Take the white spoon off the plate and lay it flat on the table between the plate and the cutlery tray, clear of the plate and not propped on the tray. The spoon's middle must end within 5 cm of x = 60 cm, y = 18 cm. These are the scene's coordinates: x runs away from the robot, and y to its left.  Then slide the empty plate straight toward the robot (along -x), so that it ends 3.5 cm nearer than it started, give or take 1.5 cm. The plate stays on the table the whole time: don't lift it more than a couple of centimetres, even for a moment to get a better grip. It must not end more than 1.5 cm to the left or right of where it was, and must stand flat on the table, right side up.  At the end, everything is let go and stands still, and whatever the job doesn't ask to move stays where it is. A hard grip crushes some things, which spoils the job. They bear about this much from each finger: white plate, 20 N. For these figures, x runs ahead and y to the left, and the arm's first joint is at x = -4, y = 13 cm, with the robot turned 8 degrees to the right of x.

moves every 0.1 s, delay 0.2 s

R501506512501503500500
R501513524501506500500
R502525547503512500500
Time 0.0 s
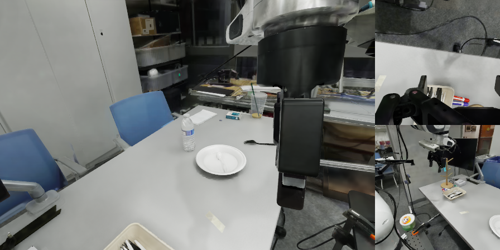C526 R527545290498597475461476411089e644458278

R503534566504516499500
R505542579505520498500
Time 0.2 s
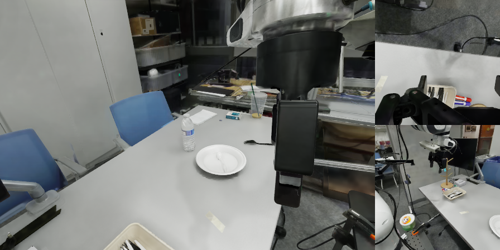C526 R528547294496597475458476413089e643458279

R505545584506522498500
R504546585506522498500
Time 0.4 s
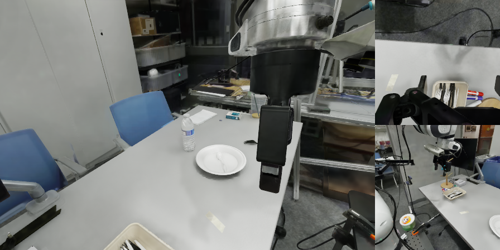C526 R528553305494597477450478416089e641458280

R504546584506522497500
R503545584506522497500
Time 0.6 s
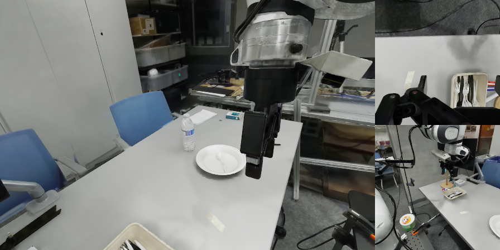C526 R529560319493598481441480422089e637458283

R503545584506523496500
R501545585505523496500
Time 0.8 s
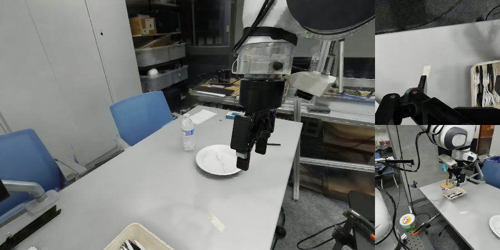C526 R530565328492598483434482427089e634458285

R499544587505523496500
R498544589505522496500
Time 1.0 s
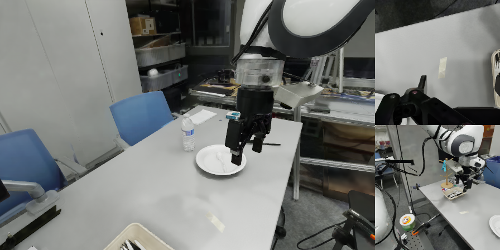C526 R531574343491599488424485436089e627459291

R498545590505522495500
R498546590504522495500
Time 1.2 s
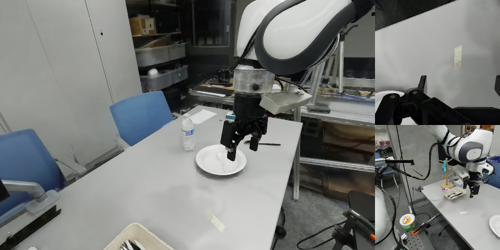C526 R532580355492599491417488445089e621460296

R497547591504522495500
R497549590504522495500
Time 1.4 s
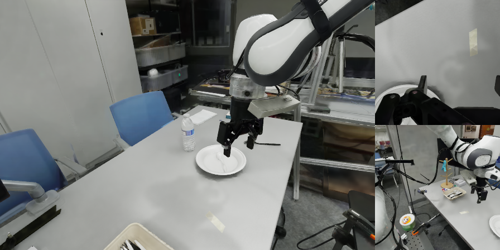C526 R533587368493599493411490455089e615463303

R497551590504522494500
R496554585504519494500
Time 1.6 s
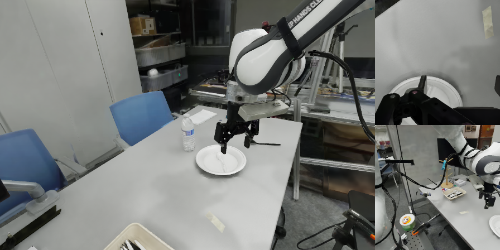C526 R534594380494600495407493465089e609468309

R496557581504517495500
R495554567503513496500
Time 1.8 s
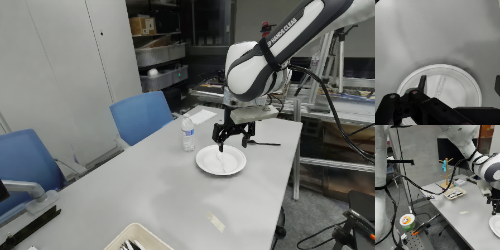C526 R534601392496600497403495475089e603474316

R494550556502511497500
R493537540502508498500
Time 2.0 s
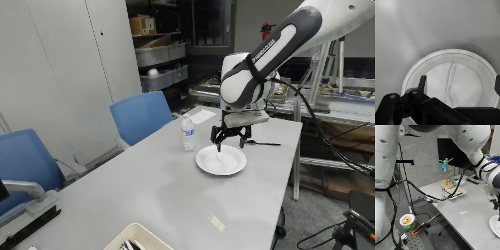C526 R535610402498600499402498481089e597481322

R492526530502505499500
R492513519501504500500
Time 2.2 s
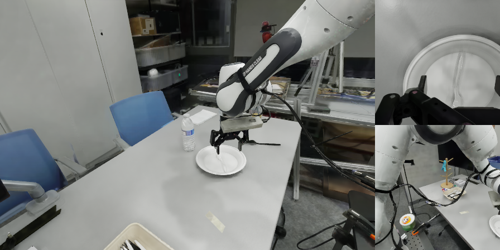C526 R535617407500600499401500485089e594487327

R493504513501503501500
R495499509
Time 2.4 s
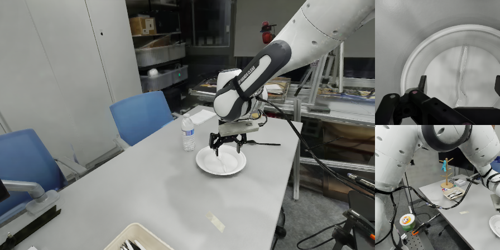C526 R534620410501600499401501486089e592490329

R497498507
R497498506
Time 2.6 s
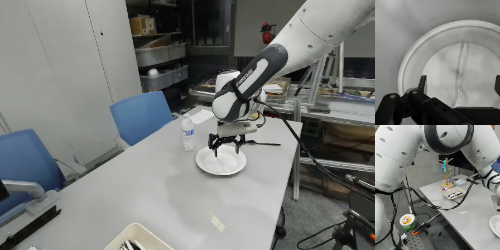C526 R533621411501600500401501486089e592491330

R498499505
R498499505
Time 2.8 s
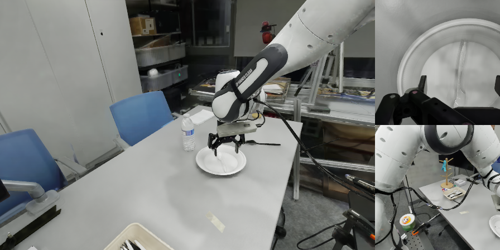C526 R533620411500600500401500487089e592491330

R499501503
R499501502
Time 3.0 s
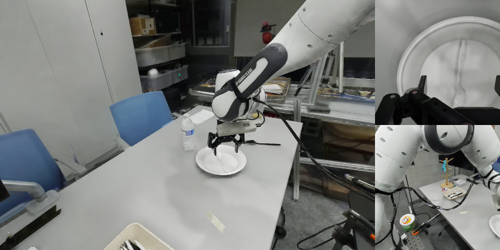C526 R533620412500600500401500488089e592491330

hold
hold
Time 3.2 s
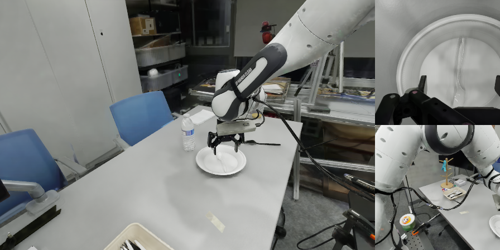C526 R533620412500600500401500488089e592491330

hold
hold
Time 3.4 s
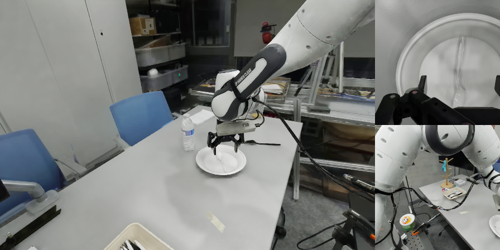C526 R533620412500600500401500488089e591492330

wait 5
R498510495500503500460
R495521492500506500460
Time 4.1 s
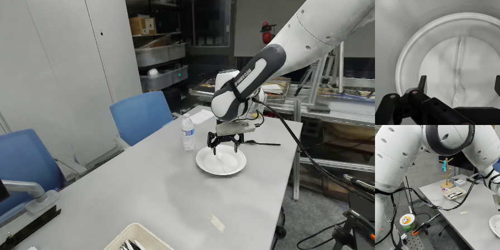C526 R533620413500600500401500488089e591492330

R494529492500506500460
R493534494501505500460
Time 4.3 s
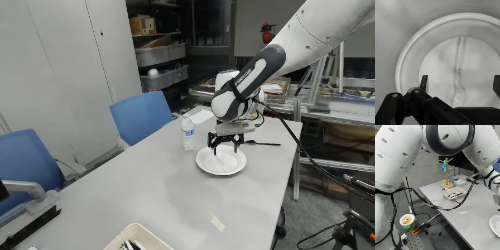C526 R533622412500600500400500491076e591492330

R493529498502503500462
R494522502502502501472
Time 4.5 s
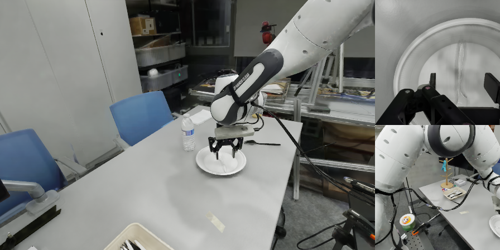C526 R532625410500600499400500493062e590494331

R494514504502501501481
R494509504502500501491
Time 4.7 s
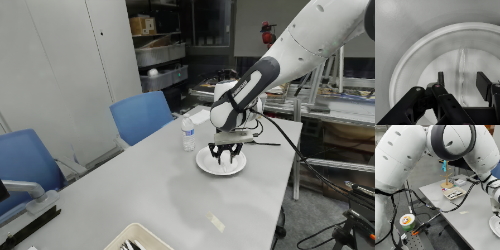C526 R532630409501600498400501495038e588496331

R495506504
R495506504
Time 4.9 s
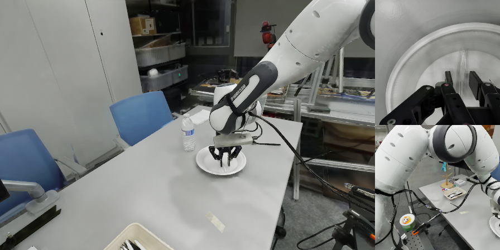C526 R532632409501600498400501495029e588498332

R495505503
R496504503
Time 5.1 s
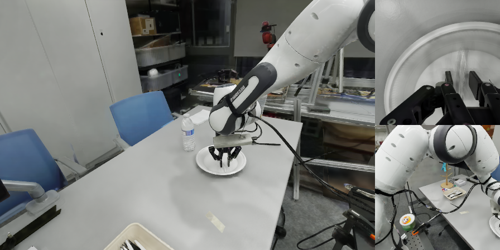C526 R532632409501600498400501495029e587498332

R496503503
R496502503
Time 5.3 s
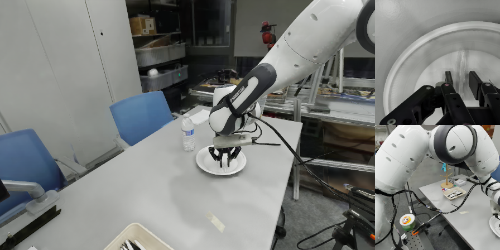C526 R532633410501600498400501495029e587498332

R496502503
R496502503
R496502502
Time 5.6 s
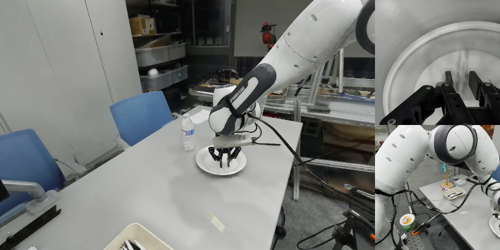C526 R532633410501600499400501495029e587499332

R497502500
R498501499
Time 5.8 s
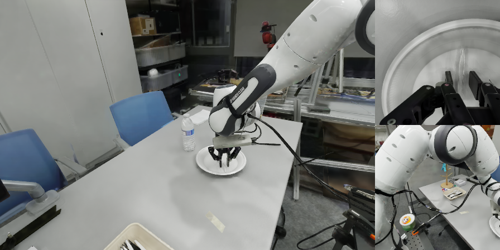C526 R531633410501600500400501495029e587499332

hold
hold
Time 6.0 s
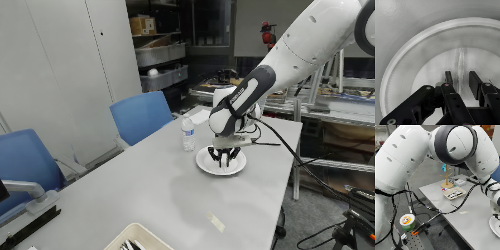C526 R531633410500600500400500495029e587499332

hold
hold
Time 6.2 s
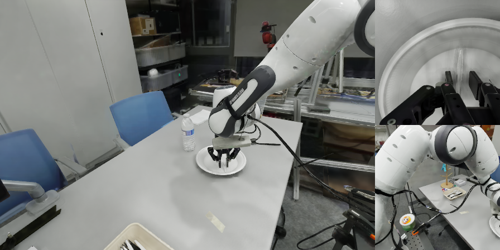C526 R531633410500600500400500495029e587499332

R501500499500500500471
R501500499500500500471
R501500499500500500474
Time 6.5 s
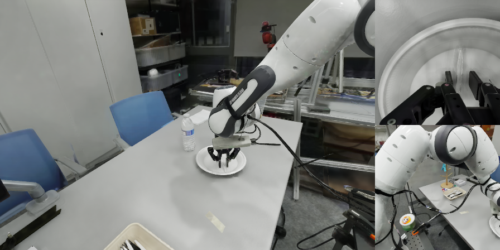C526 R531633410500600500400500495026e587499332

R501500499500500500484
R501500499500500500493
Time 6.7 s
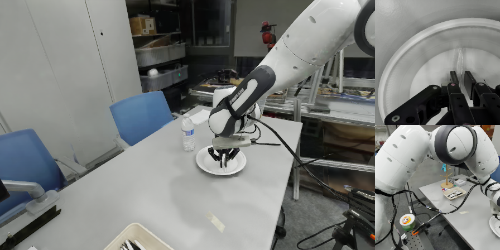C526 R531633410500600500400500495007e587499332

R501500499500500500493
R501500499500500500493
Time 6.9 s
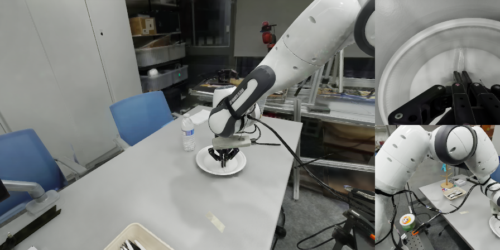C526 R531633410500600500400500495007e587499332

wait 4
R500486499
R500472498
R496459492
R494450484
R495457478
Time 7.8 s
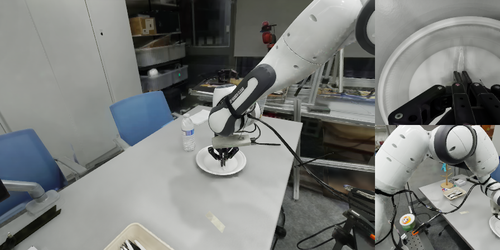C526 R529630411499600502400499495007e588497331

R498467478
R504480484498500497493
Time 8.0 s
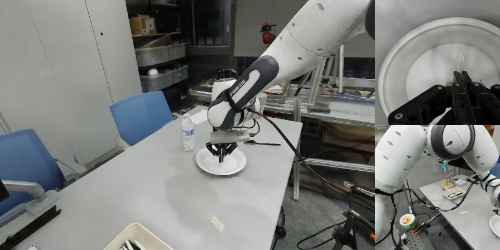C526 R526623409497600501400497495007e589494329

R509489490499500497493
R511494495499500496493
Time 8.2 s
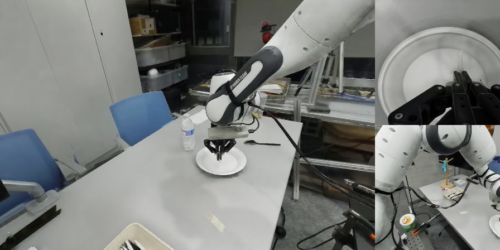C526 R525620406497600501400497495007e589491327

R511495498499500496493
R509494499500499497493
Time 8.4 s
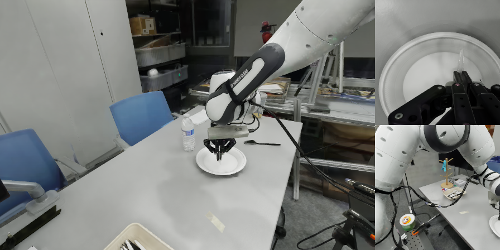C526 R525620405497600501400497496007e589490327

R508493499500499497493
R506493499500499497493
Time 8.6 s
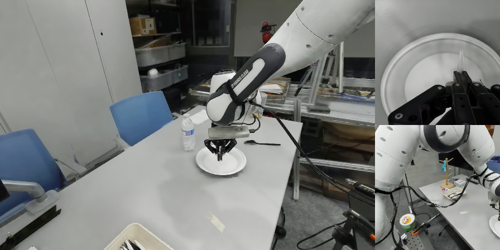C526 R526620405497600500400497496007e589490327

R504495498
R502497498
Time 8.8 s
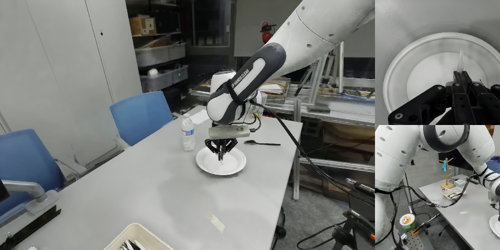C526 R527619405499600501400499496007e590490326

hold
hold
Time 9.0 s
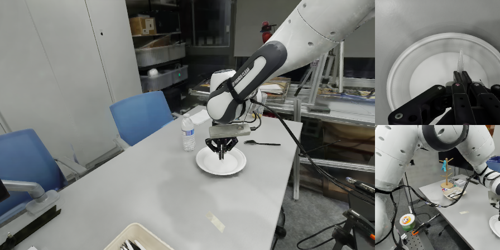C526 R527618405500600500400500495007e590489326

hold
hold
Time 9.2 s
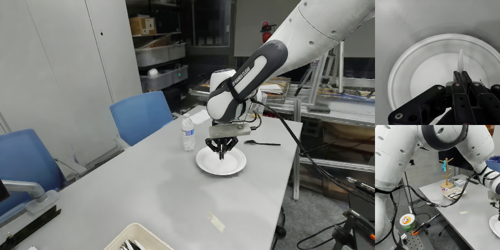C526 R527618405500600500400500495007e590489325

hold
hold
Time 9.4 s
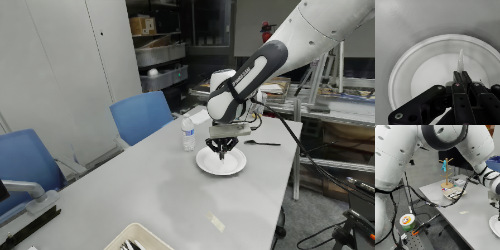C526 R528618404500600500400500495007e590489325

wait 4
R494499490500497500493
R488498479500494500493
R478497457500487500493
R469495439500480501493
R463496425500470502493
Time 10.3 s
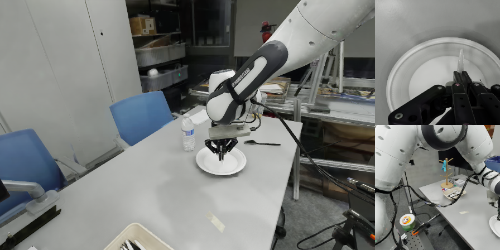C526 R525618400501600500400501491007e589488324

R462498420500462502493
R464500419500456502493
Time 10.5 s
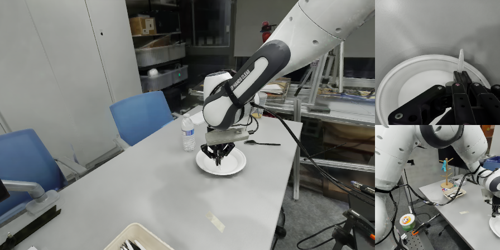C526 R519618390502600500402502479007e588486320

R465502421500454502493
R466505425500454503493
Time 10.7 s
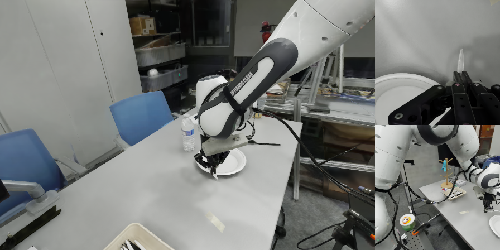C526 R513618376502600500409502460007e587485316

R466507428500455503493
R468512433500459503493
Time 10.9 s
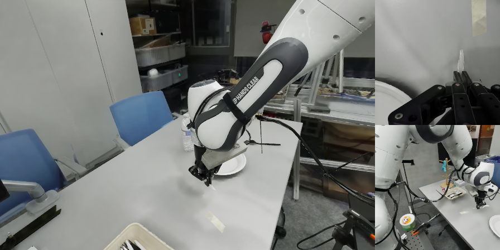C526 R508619363502600500420502440007e586483313

R468516438500463503493
R472522449500471503493
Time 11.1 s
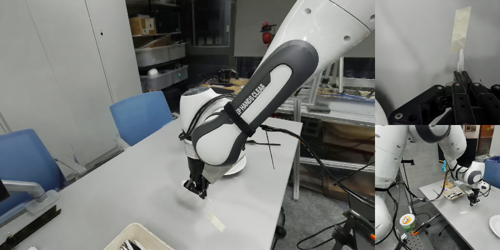C526 R503621352502600500435501424007e585483310

R475529459500478503493
R481531475500485502493
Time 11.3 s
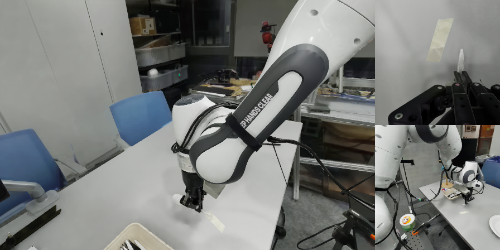C526 R499622342502600500448501415007e584484308

R485531487500491502493
R488526497500494503493
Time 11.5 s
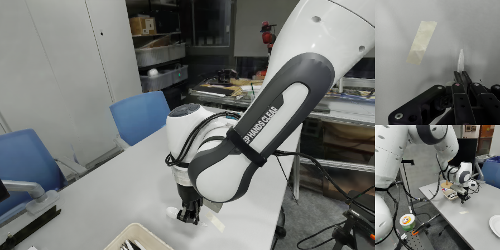C526 R497626335502600500454501411007e582485306

R488521503500496503493
R488515505500496503493
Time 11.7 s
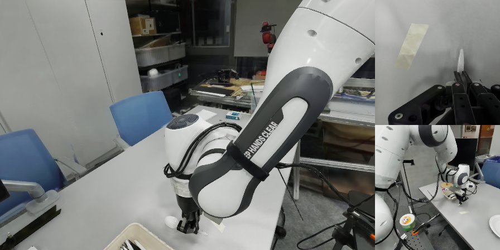C526 R497630334502600500456501410007e580487306

R488509505500497503493
R488506505500497503493
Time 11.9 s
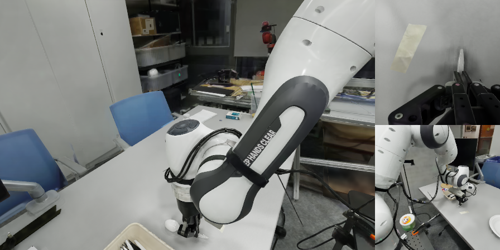C526 R497632333502600500457501410007e579488307

R488505505500497503493
R489505505500497503493
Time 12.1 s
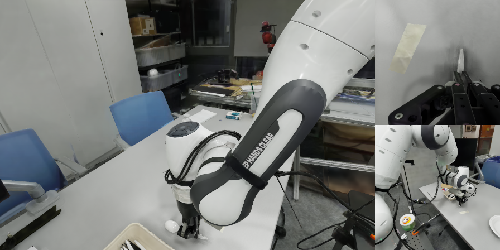C526 R497633334502600500457501410007e579489307

R489505505500497503493
R491505504
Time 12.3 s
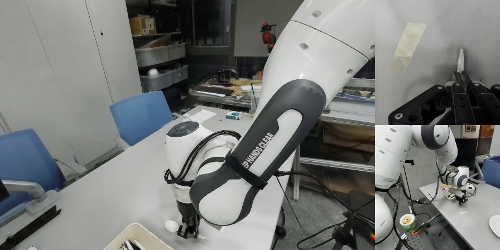C526 R496632334501600500457501410007e579489307

R494504503
R497503502
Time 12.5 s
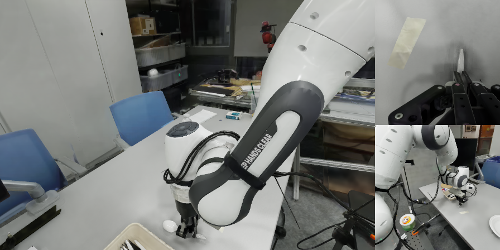C526 R495633334500600501459501409007e578490307

hold
hold
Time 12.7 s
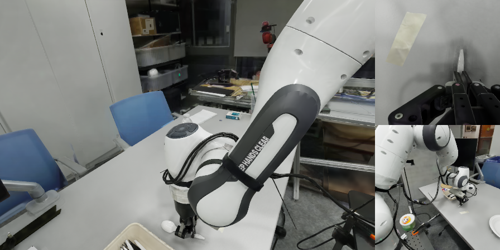C526 R494634335500600501459501409007e578490307

R500498498
R500498498
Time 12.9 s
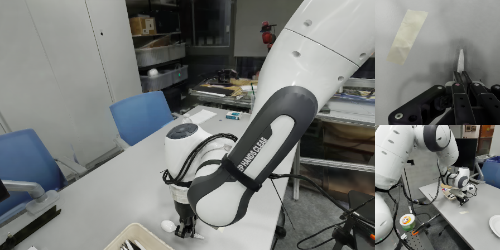C526 R494634335500600501459501409007e577491308

R500498497
R501499497
R501499498
R501499498
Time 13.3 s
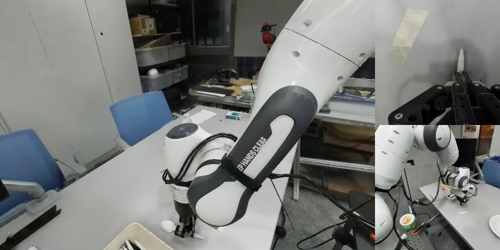C526 R494634335499600501460500409007e577491308

R501499499
R501499499
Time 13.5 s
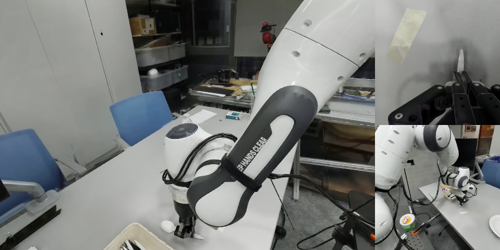C526 R494634335499600500459500409007e577491308

R502499500499500499523
R502499500499500499523
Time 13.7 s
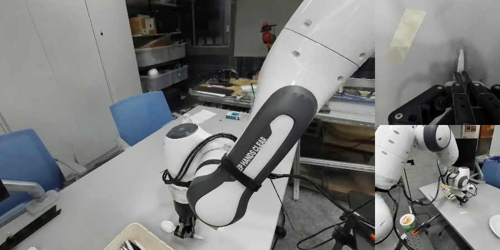C526 R494634335499600500459500409007e577491308

R502499500500500499521
R502499500500500499512
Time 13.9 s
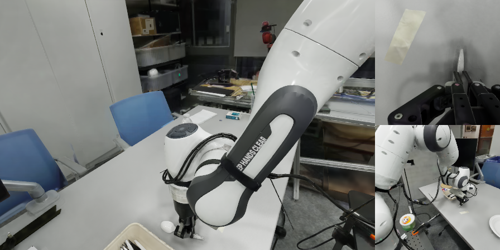C526 R494634335499600500459500409017e577491308

R501499499
R501499499
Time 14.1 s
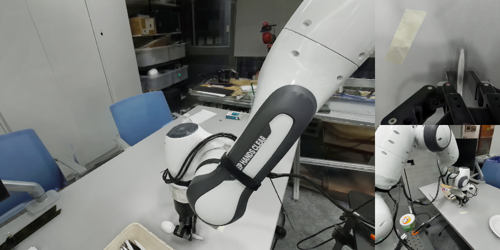C526 R494634335499600500459499409029e577491308

R501499499
hold
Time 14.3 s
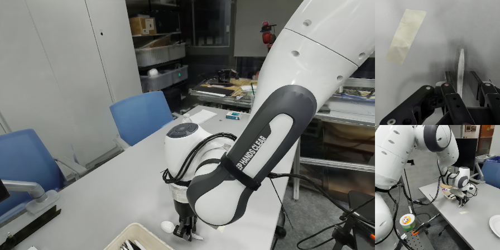C526 R494634335499600500459499409029e577491308

hold
hold
hold
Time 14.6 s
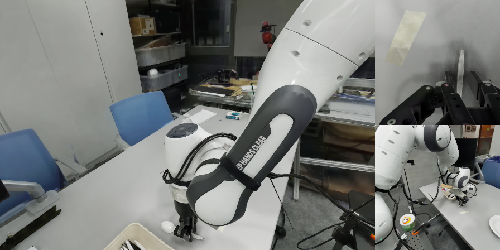C526 R494634335500600500459500409029e577491308

hold
R500487500
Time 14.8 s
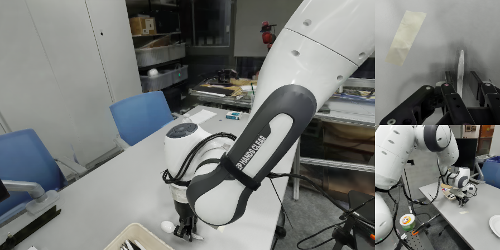C526 R494634335500600500459500409029e577491308

R500476500
R507460511
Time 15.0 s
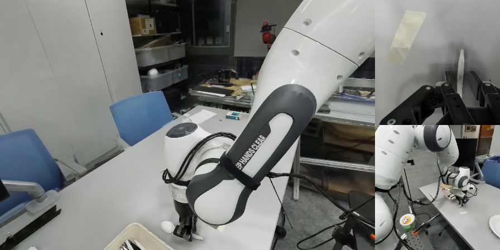C526 R494634335500600500459500409029e578490308

R514448521
R529454541
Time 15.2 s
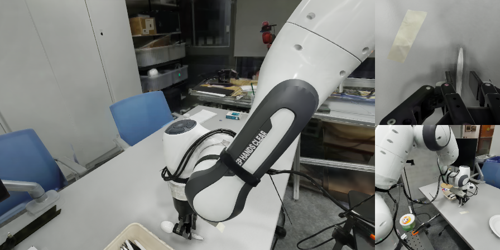C526 R494629335500600500459500409029e579488307

R542465558
R552482569
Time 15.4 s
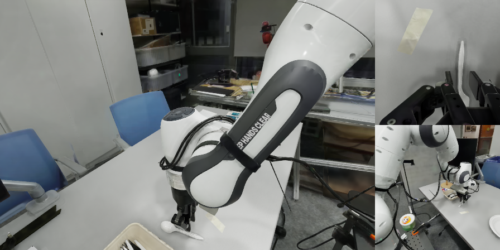C526 R494621340500600500459500409029e583484308

R555495573
R553502572
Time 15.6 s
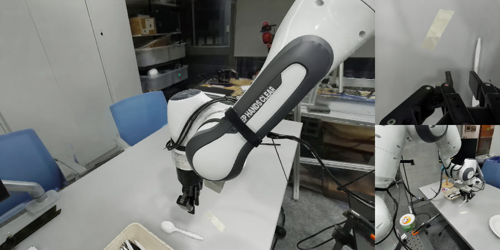C526 R501616351500600500459500409029e587481310

R550504569
R547504568
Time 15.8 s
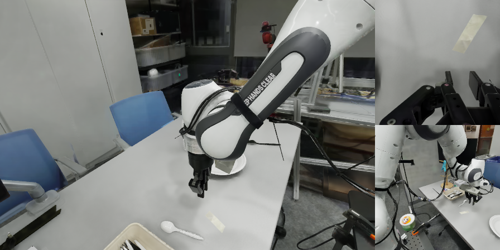C526 R509616363500600500459500409029e591480314

R545503569
R543505571
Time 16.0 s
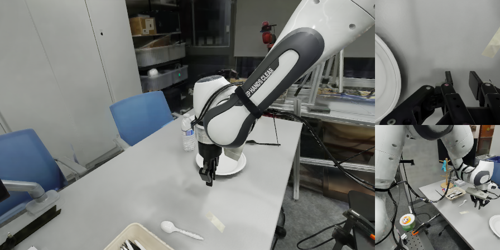C526 R516616374501600500459500409029e593480318

R541508574
R537513572
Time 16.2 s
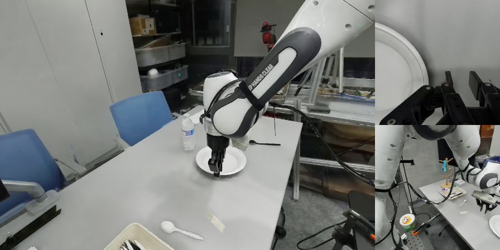C526 R524615384500600500459500409029e596481321

R534518569
R527521559
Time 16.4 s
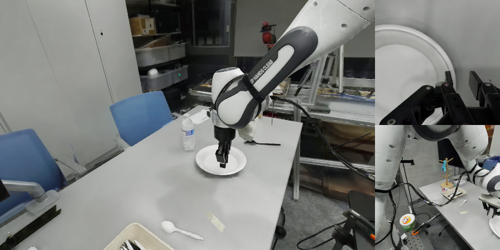C526 R531615395500600500459500409029e598482325

R521521550
R512519537
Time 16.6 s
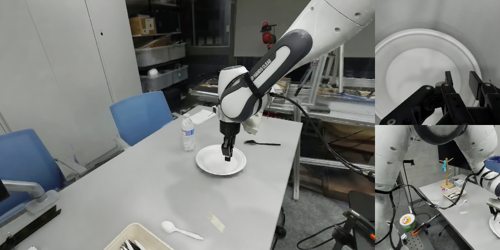C526 R537616405500600500459500409029e599484329

R506516527
R501512518
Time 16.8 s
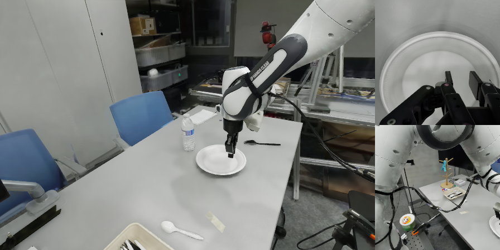C526 R540618410500600500459500409029e600486332

R499510512
R499508509
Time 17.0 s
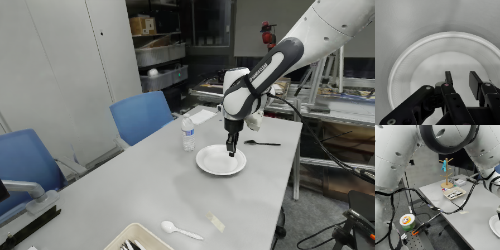C526 R540619413500600500459500409029e600488334

R499508507
R500508507
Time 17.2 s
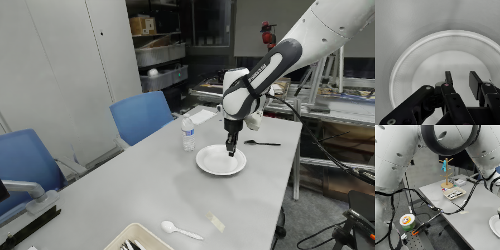C526 R540619413500600500459500409029e599488334

R500508506
R500508506
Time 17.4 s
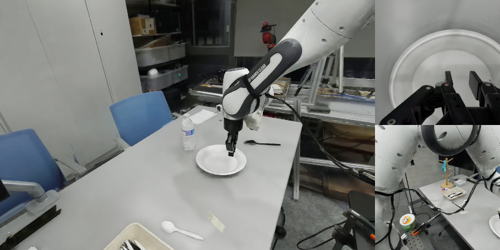C526 R540619413500600500459500409029e599489334

R500506505
R500503504
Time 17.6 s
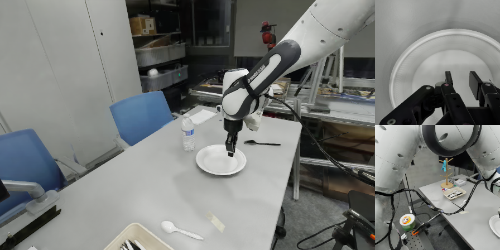C526 R540621414500600499459499409029e599490335

R499500502
hold
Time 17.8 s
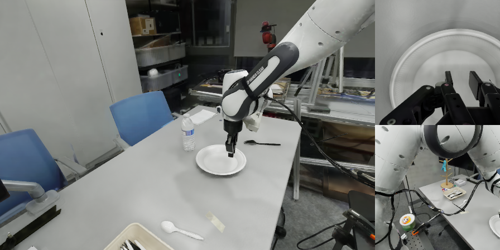C526 R540622415500600499459499409029e599490335

hold
hold
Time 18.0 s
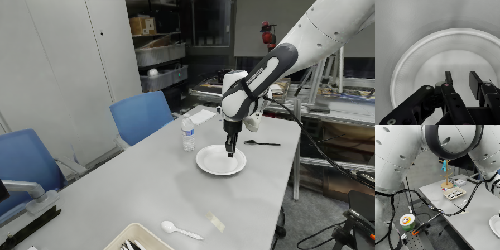C526 R540622415500600499459500409029e598491335

hold
hold
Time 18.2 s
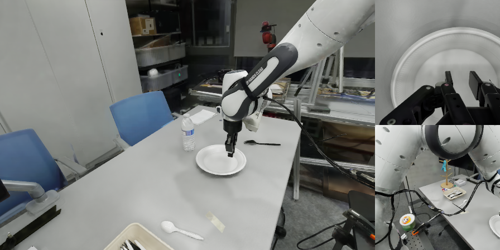C526 R540622415500600499459500409029e598491335

R502510498
R504520497
R508529494
R512535493
R516528491
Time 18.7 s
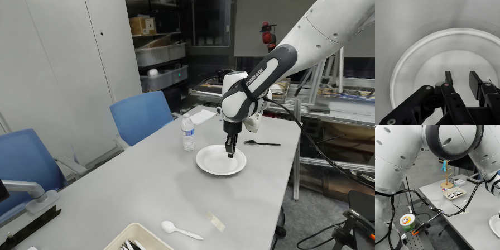C526 R540624415500600499459499409029e598491336

R519517490
R520507489
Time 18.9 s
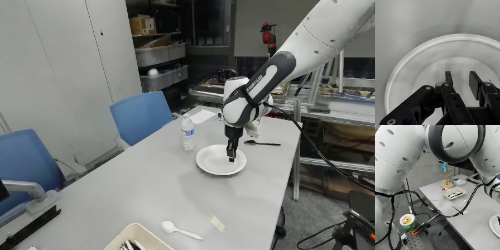C526 R542630413500600499459499409029e598493337

R520500488
R520496487
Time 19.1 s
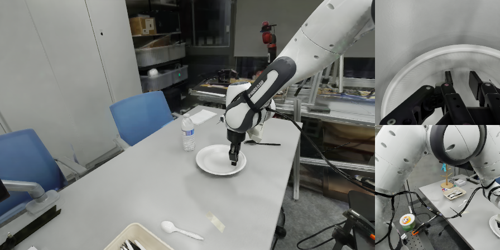C526 R545633413500600499459499409029e598494338

R521494485
R520492485
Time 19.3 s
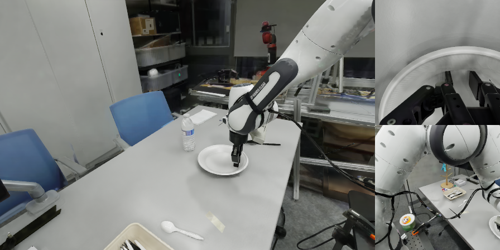C526 R547633412500600499459499409029e599493338

R519492485
R514493488
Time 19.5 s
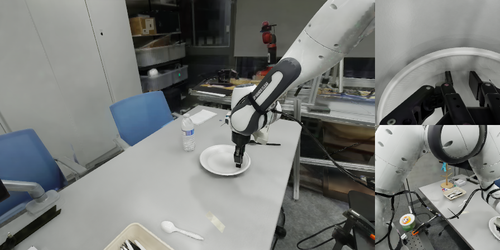C526 R549633411500600499459499409029e600492337

R510493490
R506494492
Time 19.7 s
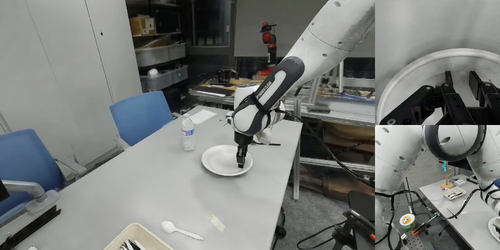C526 R551633410500600499459499409029e600491337

R505494493
R504495494
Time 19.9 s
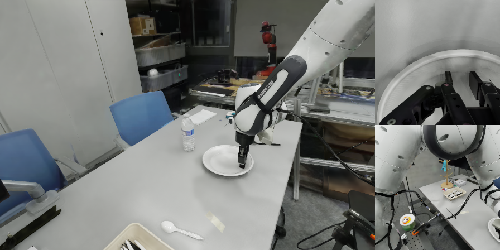C526 R552633409500600499459499409029e601490337

R504495494
R504495495
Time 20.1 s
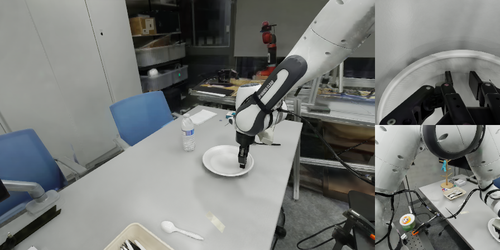C526 R552633409500600499459499409029e601490336

R503496496
R501498498
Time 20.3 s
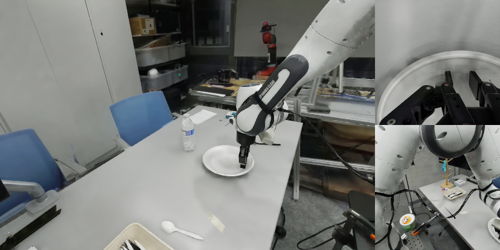C526 R553632408500600500459500409029e601489336

hold
hold
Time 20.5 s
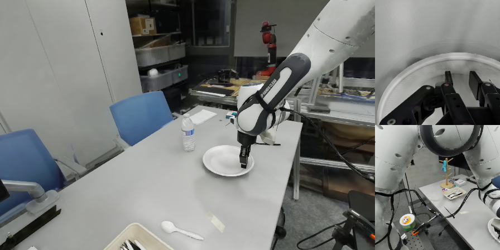C526 R553631408500600500459500409029e602488335

hold
hold
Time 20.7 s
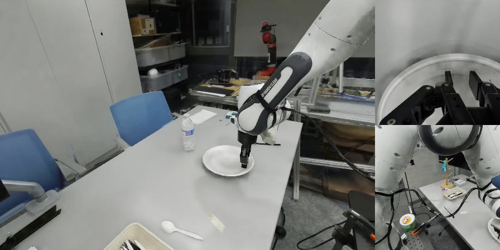C526 R553631408500600500459500409029e602488335

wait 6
R496491503
R493480504
R492462505500500500530
R492447503499500500530
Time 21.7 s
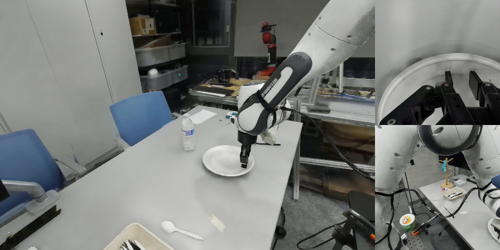C526 R552630408499600500459500409029e602487335

R494442499498500499540
R496443496498500499540
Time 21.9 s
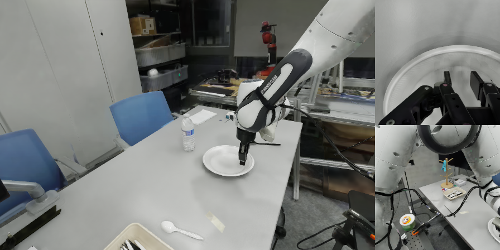C526 R551627410499600501459501409037e602486334

R498457494498500498539
R500470493498500498530
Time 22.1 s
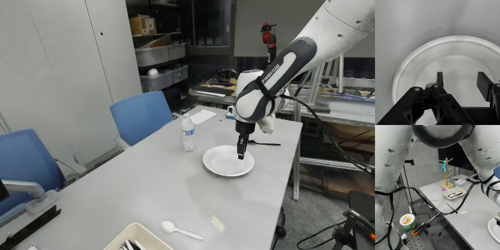C526 R550617411498600502459501409059e605482331

R501484492498500498521
R503492493498500498512
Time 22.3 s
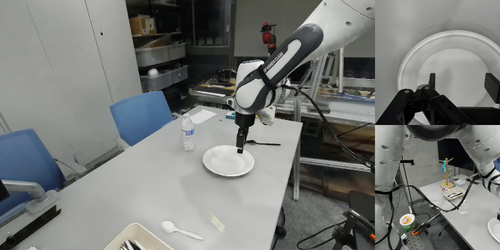C526 R549612411498600502459501409073e606480329

R503496493497501498500
R503497493497501498500
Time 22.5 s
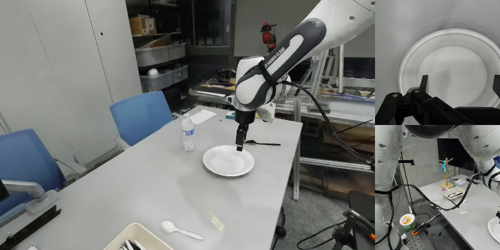C526 R549610411498600502459501409089e606479328

R503496493498501498500
R503496494
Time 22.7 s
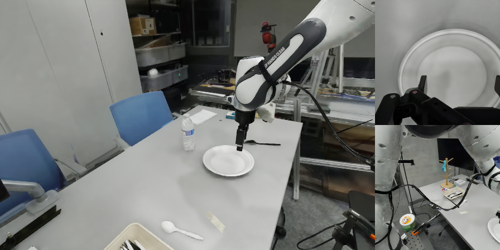C526 R549610411498600501459500409089e606479328

R502496495
R502496497
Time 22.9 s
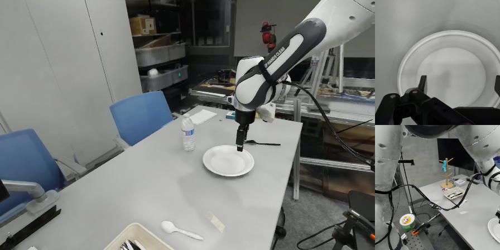C526 R549610410498600501459500409089e606479328

R501497498
R501498499
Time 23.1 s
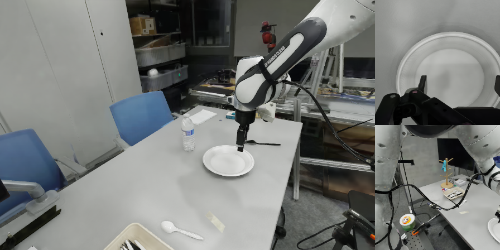C526 R549610410499600500460499409089e606479328

hold
hold
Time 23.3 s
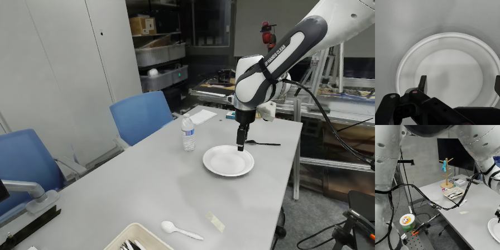C526 R550609410499600500460499409089e606479328

hold
hold
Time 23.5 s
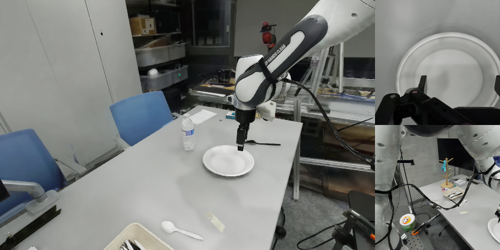C526 R549609410499600500459499409089e606478328

hold
hold
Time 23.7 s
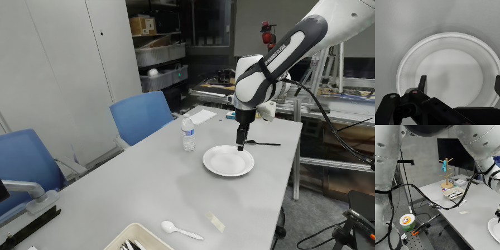C526 R549609410499600500459499409089e606478327

hold
hold
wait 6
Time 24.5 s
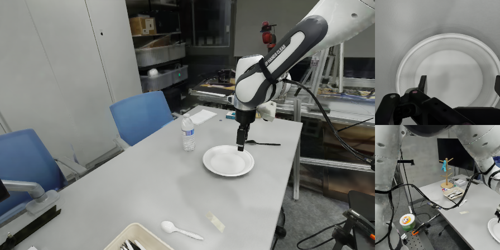C526 R550609409500600500459499409089e606478327

hold
hold
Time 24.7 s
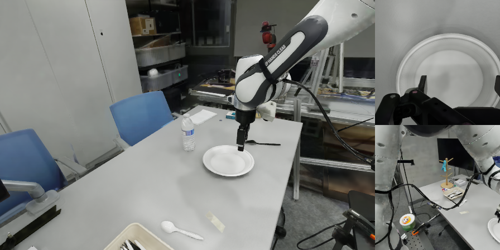C526 R550609409500600500459500409089e606478327

done
